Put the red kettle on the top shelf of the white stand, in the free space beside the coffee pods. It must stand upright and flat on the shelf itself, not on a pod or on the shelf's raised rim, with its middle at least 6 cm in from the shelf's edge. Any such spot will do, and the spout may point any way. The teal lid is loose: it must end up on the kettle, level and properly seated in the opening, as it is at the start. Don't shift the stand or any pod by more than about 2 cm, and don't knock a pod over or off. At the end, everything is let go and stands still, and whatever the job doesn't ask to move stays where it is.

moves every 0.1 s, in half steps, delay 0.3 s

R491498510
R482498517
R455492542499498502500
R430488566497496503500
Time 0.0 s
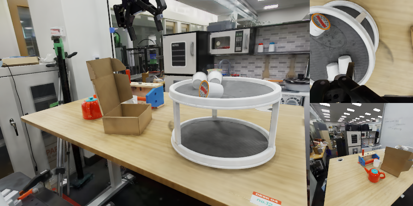C516 R495495388522597503417518553089e399418298

R400482594493490508500
R382476611489486513500
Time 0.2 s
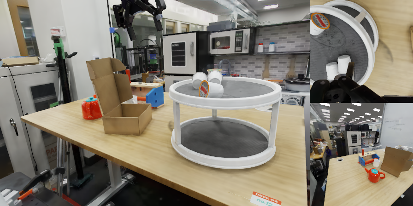C516 R494495389523597503416518552089e399418298

R371474624484480518500
R372474629479476520500
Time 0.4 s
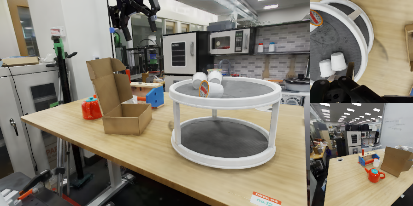C516 R489495394522597503415518550089e399418299

R373478633474472521500
R376480636469468524500
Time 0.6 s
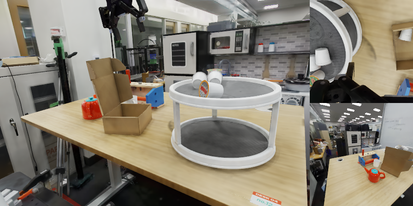C516 R479493402520598502413517546089e399417301

R375486638465466524500
R377488641463462524500
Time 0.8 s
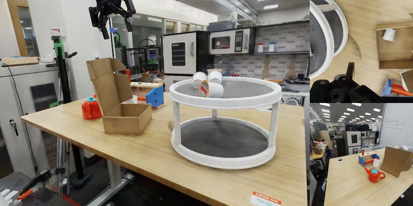C516 R469492410516599499409515538089e402416305

R378496643463462524500
R377502645462460521500
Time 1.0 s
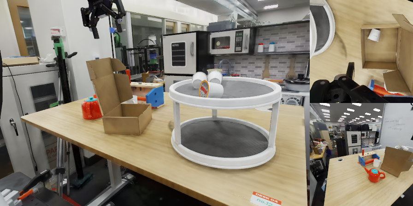C516 R459491419512599493405513530089e406415313

R380518644462462519500
R382532643463464517500
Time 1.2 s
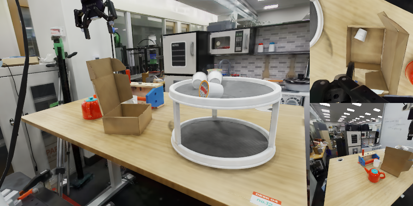C516 R449490428508599485403511520089e410416323

R402564628467470512500
R418590616472474508500
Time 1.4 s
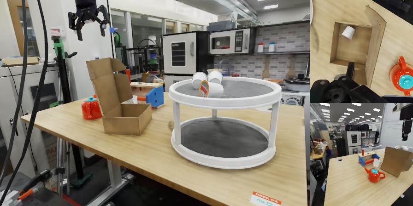C516 R438491437506597477401508509089e413418335

R446624590477482505500
R464646566482486503500
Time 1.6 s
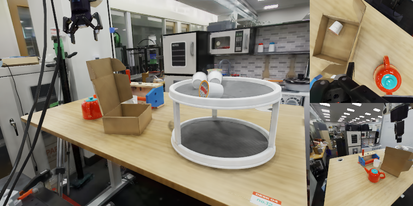C516 R428494446504595469400504500089e416422348

R483654541489492501500
R494654532496496499500
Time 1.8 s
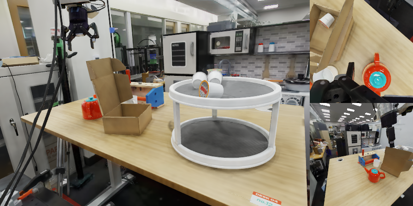C516 R422502453504593464400501493089e417429360

R500632521
R503612509
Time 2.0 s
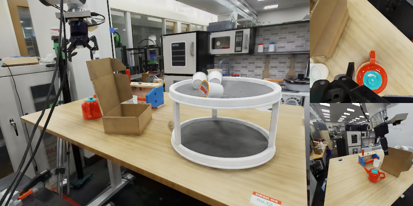C516 R418514457504591459401500489089e418434368

R505576504
R506550502
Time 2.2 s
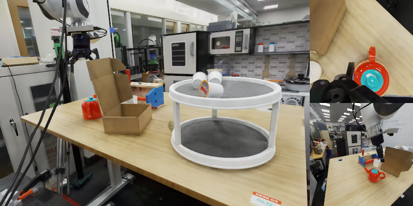C516 R418526459504590457401498488089e418439372

R508524502
R508508502
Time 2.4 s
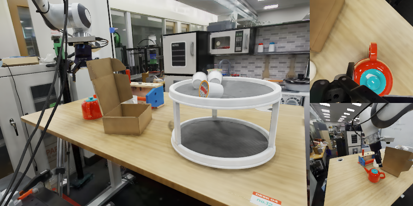C516 R417535460503590457401498487089e419441374

R508500502
R508498502
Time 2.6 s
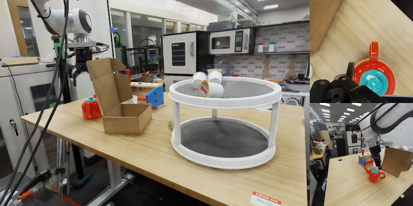C516 R417539460503590457401498487089e419442375

R508498502
R508498502
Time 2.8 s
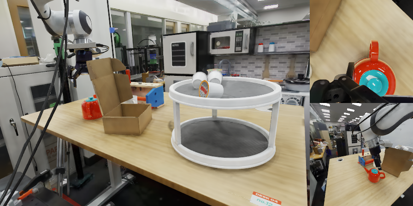C516 R417540460503590457401498487089e419442375

R506498500
R504496499
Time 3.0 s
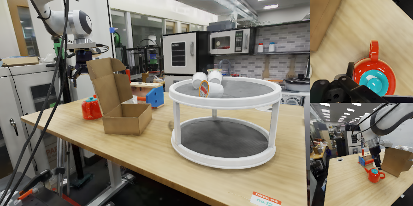C516 R417540460504590457401498487089e419442375

R503496497
R501496496
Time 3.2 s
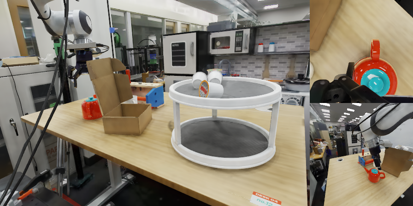C516 R417540460504590458401499488089e419442375

R499496496
R499496497
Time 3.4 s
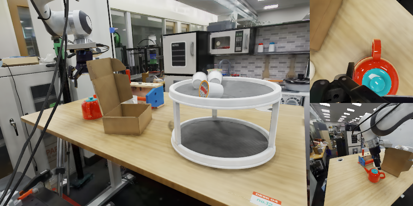C516 R418540461505591458401500488089e419442375

hold
hold
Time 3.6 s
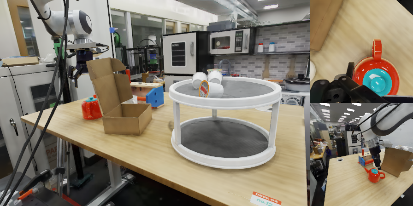C516 R418540460505591458401500488089e419442375

hold
hold
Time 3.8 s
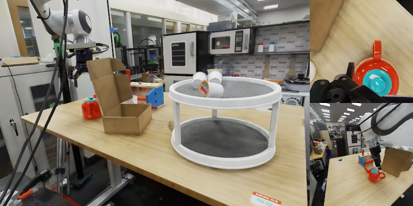C516 R418540460505591458401500488089e419441375

hold
R501512496499500502461
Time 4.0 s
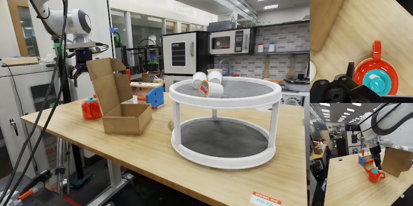C516 R418540460505591458401500488089e419441375

R503522490499500502461
R506552475499504502464
R509576461499506502473
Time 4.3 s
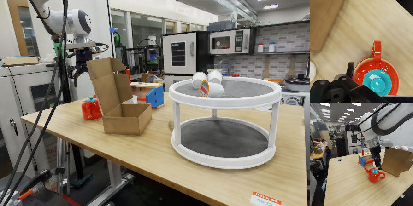C516 R418540460506591458401501488088e419441375

R508592450499506502483
R505596445499504502492
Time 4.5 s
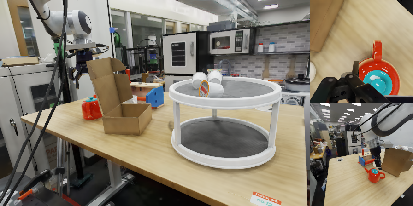C516 R418542459506591458401501488072e419441375

R503578451
R502558461
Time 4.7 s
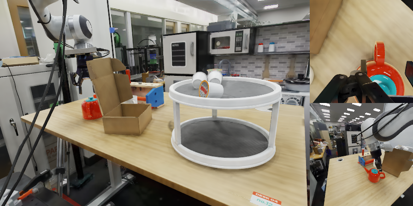C516 R419547457506591458401501489054e419441374

R502536473
R502522482
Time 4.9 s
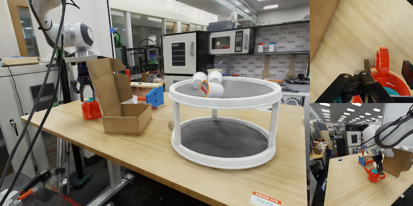C516 R419555454505590458401501490050e420441374

R502510488502502501495
R502504492502502501495
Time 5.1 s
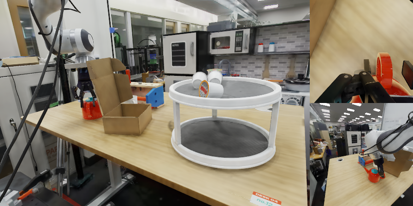C516 R419561451505590457401501490050e420441374

R504500495500502500489
R503498497499500502493
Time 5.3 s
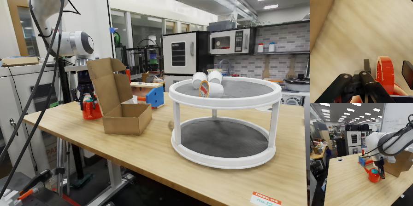C516 R419563450505590457400500490050e420441374

R503498499499500502485
R503496499499500502490
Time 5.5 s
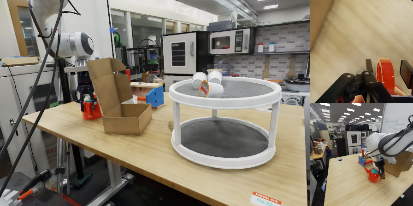C516 R419563449505590458400501490044e420441374

R503496499499500502464
R502498501499500502472
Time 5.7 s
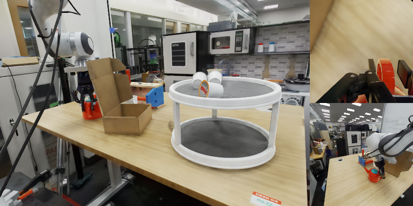C516 R419563449505590458400501490037e420441374

R500498500499500502473
R498498499499500502483
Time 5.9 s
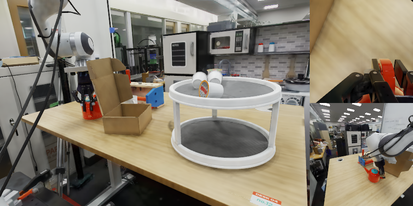C516 R420563449505590458400501491027e420441374

R496486499500500500486
R496474501500498500486
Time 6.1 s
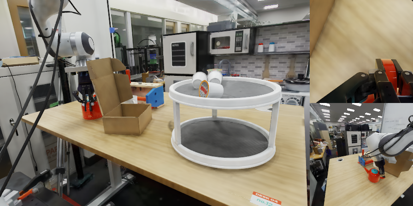C516 R420563449504591458400501491016e421441374

R491436501500498500487
R487400502
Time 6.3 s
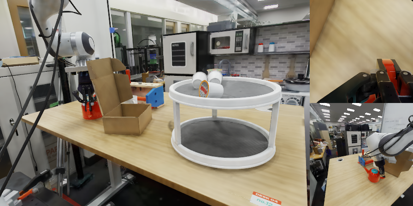C516 R420563449504591458400500491014e421441374

R482372505
R479360508
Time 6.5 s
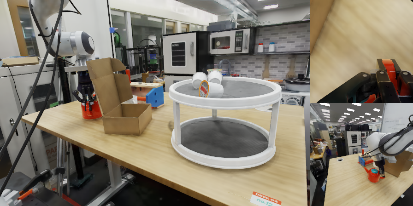C516 R420562449504591458400500491014e421440373

R481384506
R484414505
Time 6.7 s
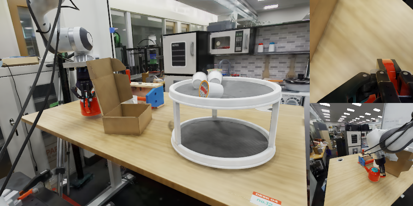C516 R419556449505591458400501490014e420438371

R487454502496502505490
R489480503496502505490
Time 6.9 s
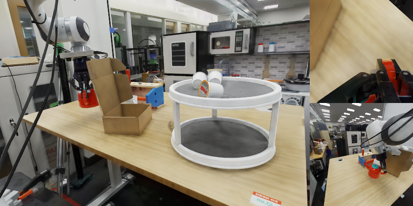C516 R418546449506591459401502490014e419435368

R488494505496502507490
R488498505496502507490
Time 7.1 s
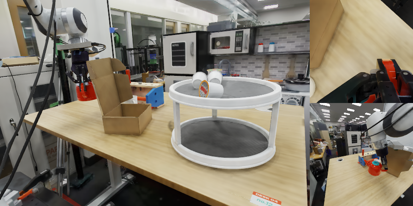C516 R418539450507591459401503490014e418433366

R488498505498502508490
R487498506498502508490
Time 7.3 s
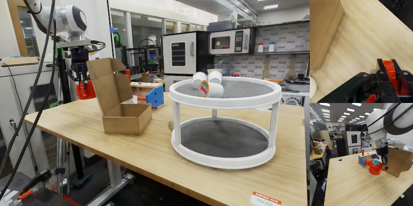C516 R418538449507591459401503490014e418433365

R491498508
R496498507
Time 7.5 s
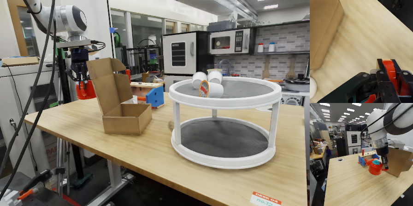C516 R418538449507591459401503490014e418433365

R499500508
R501502504
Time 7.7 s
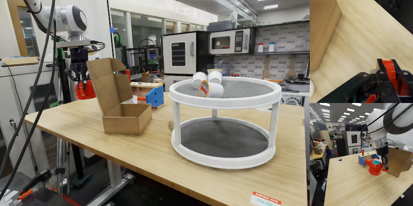C516 R417538449505591458400501491014e418433365

hold
hold
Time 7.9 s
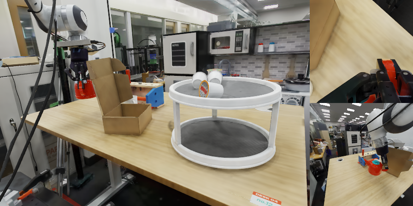C516 R416538449504591458400500491014e418433366

hold
hold
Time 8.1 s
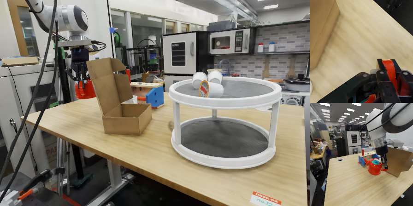C516 R417538450503591458400499491014e418433366

hold
hold
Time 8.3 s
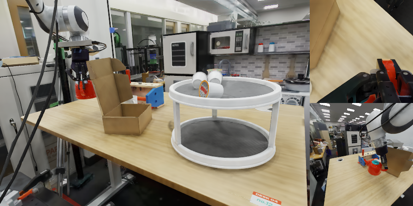C516 R417538450503591458400499491014e419434367

hold
hold
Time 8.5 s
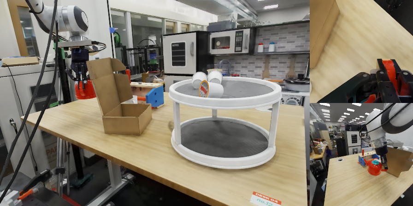C516 R416538450503591458400499491014e418434367

hold
hold
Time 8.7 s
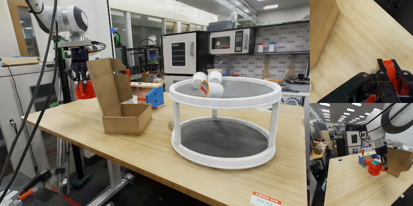C516 R416538450503591458400499491014e418434367

hold
R501486498
R501474498
R501438498
R501406498
R506366496
R509336492
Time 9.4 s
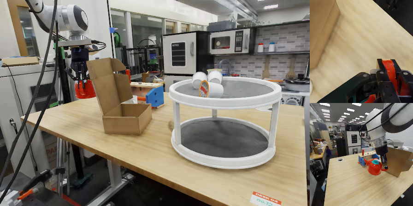C516 R417536450503590457400500491014e418433366

R522322484
R532318479
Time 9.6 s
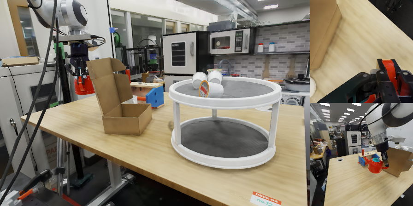C516 R417530450504590457400500491014e418432365

R555330465
R574344454
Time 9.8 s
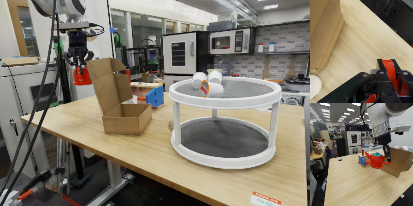C516 R418518449504590457400500491014e417430362

R600372438
R620394428
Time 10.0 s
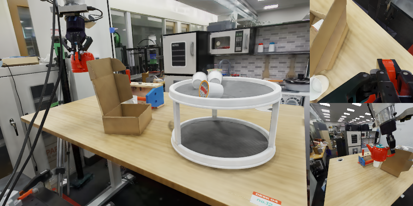C516 R420503447505590457400501491014e416428359

R637422414
R646440406
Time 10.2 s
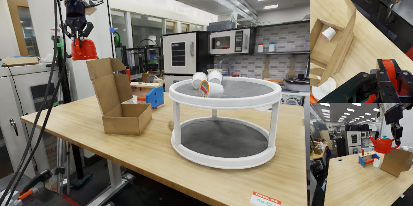C516 R425491443505590457400501490014e416426355

R653460398
R655474392
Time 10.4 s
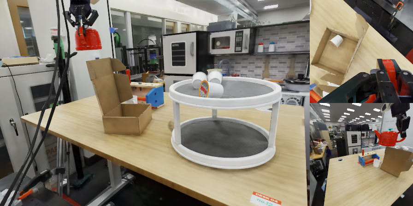C516 R434482438503591458400499491014e417424351

R655486386
R655494386500498494490
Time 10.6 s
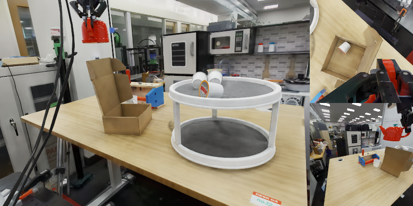C516 R444476431502591458400498492014e418422347

R654502388500498494490
R657508391502496494490
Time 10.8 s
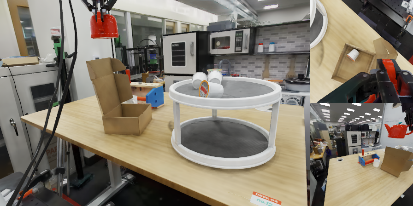C516 R456473424501591458400497492014e419420342

R657516393502496494490
R659520394502496494490
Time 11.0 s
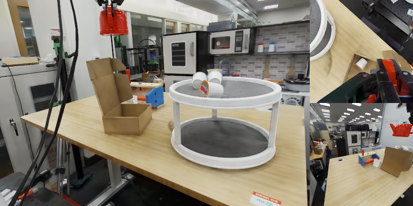C516 R467472415501590457400497493014e420419338

R658524396502496494490
R660528396501496492490
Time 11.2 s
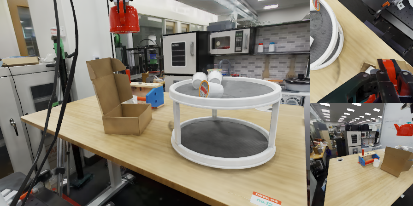C516 R478471407500590457400497493014e421418335

R659532398501496492490
R659536400500494494490
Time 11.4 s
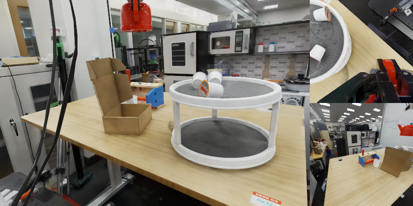C516 R490472399500590457400497493014e422418333

R658544402500494494490
R661552405499494496490
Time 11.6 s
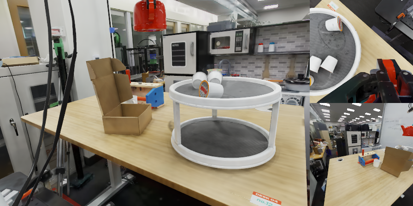C516 R501473390500591458400497494014e423418331

R662564408497496495490
R662574409497496495490
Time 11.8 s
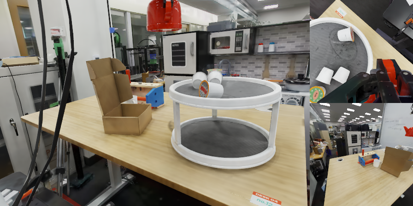C516 R512475382501591458400498493014e425418330

R658584415497496495490
R653590417497494495490
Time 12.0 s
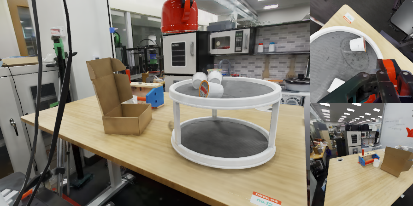C516 R523478374501591459400498493014e428419330

R634592432497494495490
R617592445497496495490
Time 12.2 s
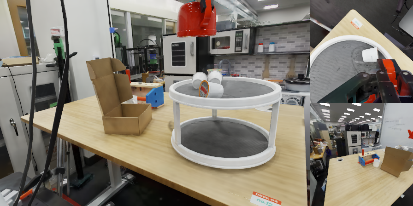C516 R533483367501591459400498493014e432420331

R584592468497496497490
R559594487497496497490
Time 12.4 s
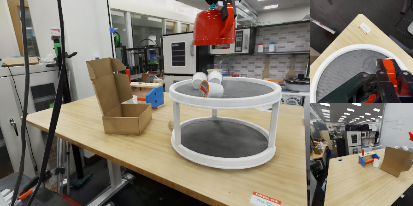C516 R543489360501591459400498493014e436421333

R538598500
R526602504
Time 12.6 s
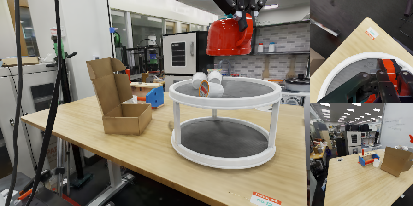C516 R550496355501591458400498493014e440423334

R516590501
R513578498
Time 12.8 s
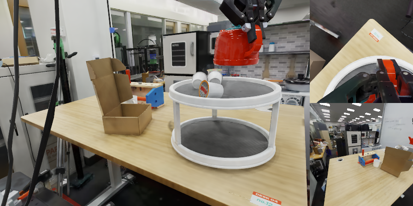C516 R553502354501591458400498493014e443425336

R511560497502500494490
R511548497502502494490
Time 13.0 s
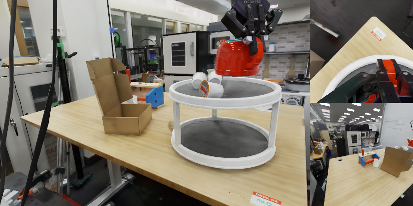C516 R554509354501590457400497491014e444426337

R511536497502502494490
R511530499502502494490
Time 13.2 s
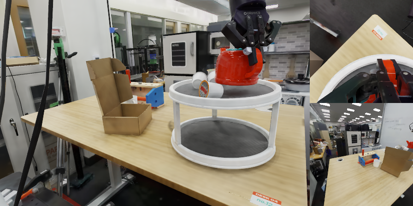C516 R554514354501590457400497491014e445427338

R511524499502502492490
R511522499502502492490
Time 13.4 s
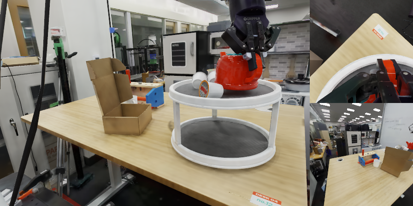C516 R554516354501590457400497491014e446427338

R511520499502502494490
R509516499
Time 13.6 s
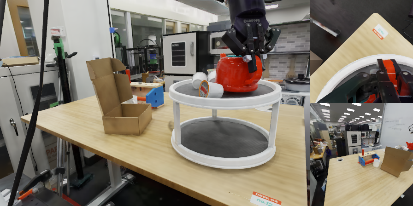C516 R554517354501590457400497491014e446427338

R509516499
R509516499
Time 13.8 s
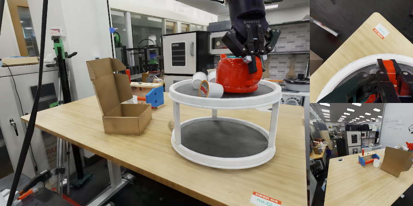C516 R555517354502590457400497491014e446427338

R509514499
R506510500
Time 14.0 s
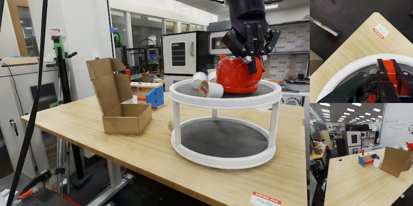C516 R555518354502590457400498491014e446427338

R504506501
hold
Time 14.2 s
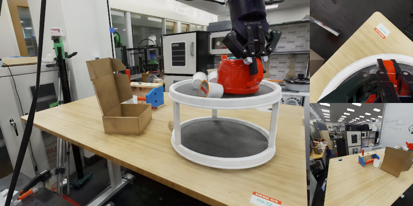C516 R555518354502591458400499491014e446427338

hold
hold
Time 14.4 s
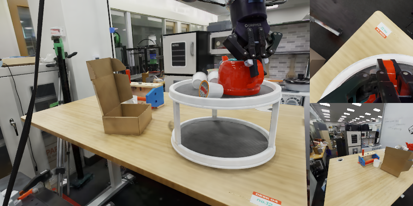C516 R556519354503591458400499492014e446427337

hold
hold
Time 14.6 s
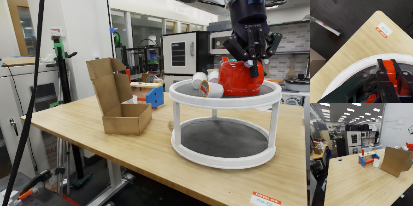C516 R556520354503591458400500492014e446427337

hold
R501498498500500500535
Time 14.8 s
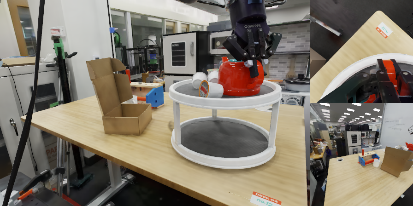C516 R556520354503591458400500491014e446427338

R501498498500500500535
R500496500500500500534
R500496500500500500525
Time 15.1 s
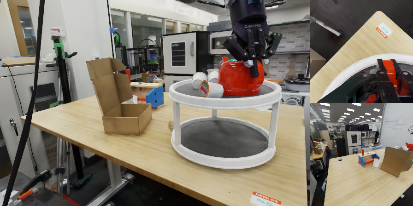C516 R556520354503591458400500491014e446427337

R499488504500500500516
R499478508500500500508
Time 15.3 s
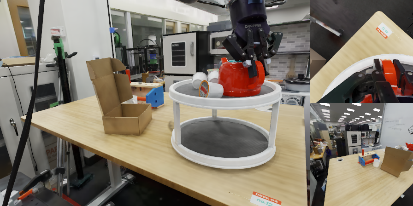C516 R556520354503591458400500492027e446427337

R498454520
R493434529
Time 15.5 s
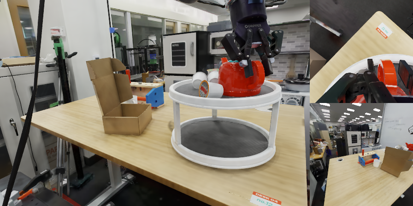C516 R556520354503591458400500492044e446427337

R486406542499500502540
R484388549499500504540
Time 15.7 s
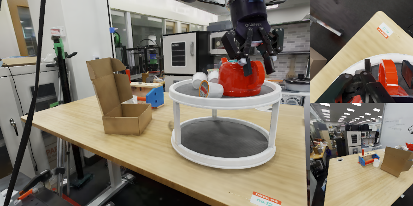C516 R557518355504591458400501491048e446427337

R484392549499500504538
R485404548499500504529
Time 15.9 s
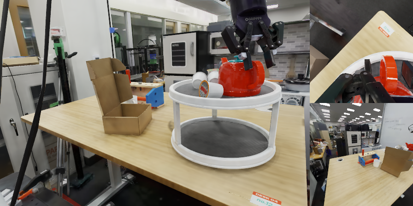C516 R557514357505591458400501491049e446427338

R486434536498500506521
R489456528500500506512
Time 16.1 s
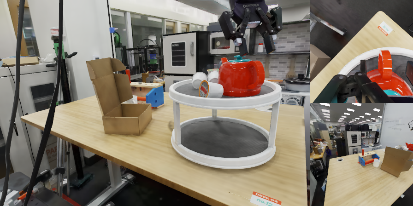C516 R557506360506591458400502492064e445427338

R490480518499498508500
R492494512499498508500
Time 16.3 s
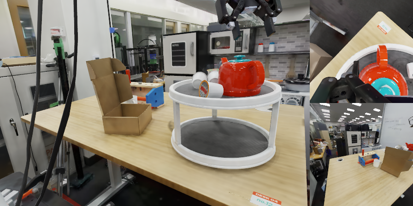C516 R556498363506591458400503492081e445426338

R492504510499498508500
R492506510499498508500
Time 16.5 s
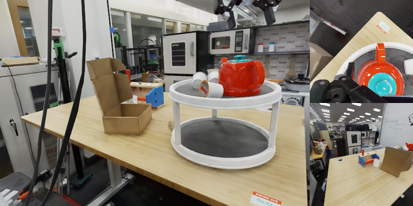C516 R556495364506591458400503492089e444426338

R492506510499498508500
R492504510499498508500
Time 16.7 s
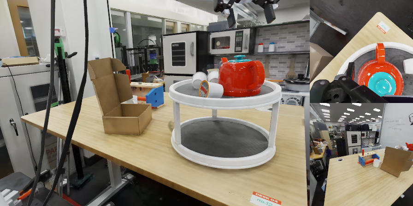C516 R556494364506591458400503492089e444426339

R494502511500498506500
R498502508
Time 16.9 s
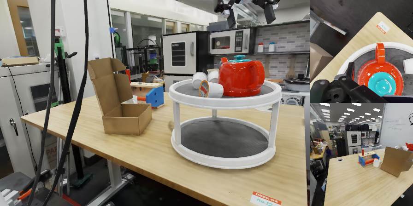C516 R556494364506590458400503492089e445427339

hold
hold
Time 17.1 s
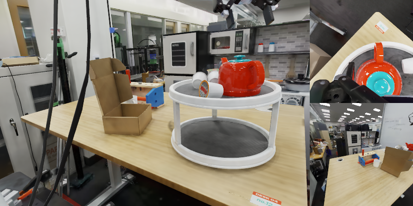C516 R555494365505590458400501492089e445427339

hold
hold
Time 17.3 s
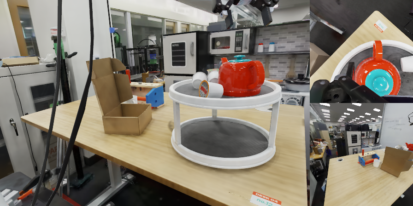C516 R555495366504591458400500491089e446427340

hold
hold
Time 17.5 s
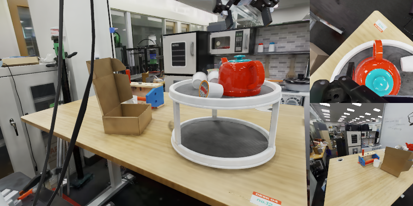C516 R555495366504591458400500491089e446428340

hold
hold
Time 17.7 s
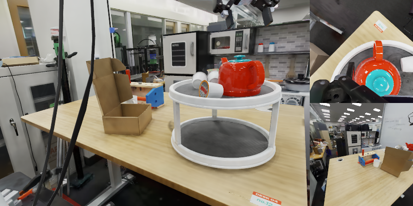C516 R555495366504591458400500491089e446428340

hold
hold
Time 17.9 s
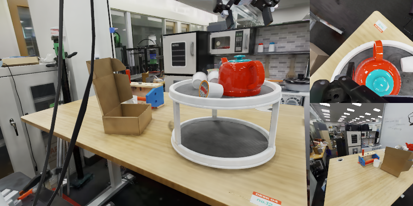C516 R555495366504591458400500491089e446428340

hold
hold
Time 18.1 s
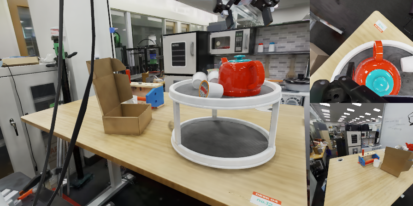C516 R555495366504591458400500491089e446428340

hold
hold
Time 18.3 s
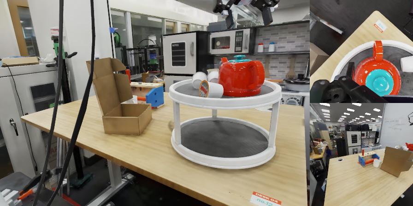C516 R555495366504591458400500491089e446428340

hold
hold
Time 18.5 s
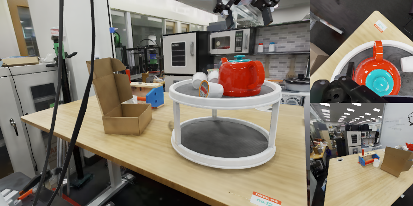C516 R555495366504591458400500491089e446428340

hold
hold
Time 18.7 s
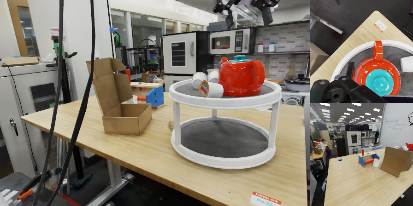C516 R555495366504591458400500491089e446428340

done
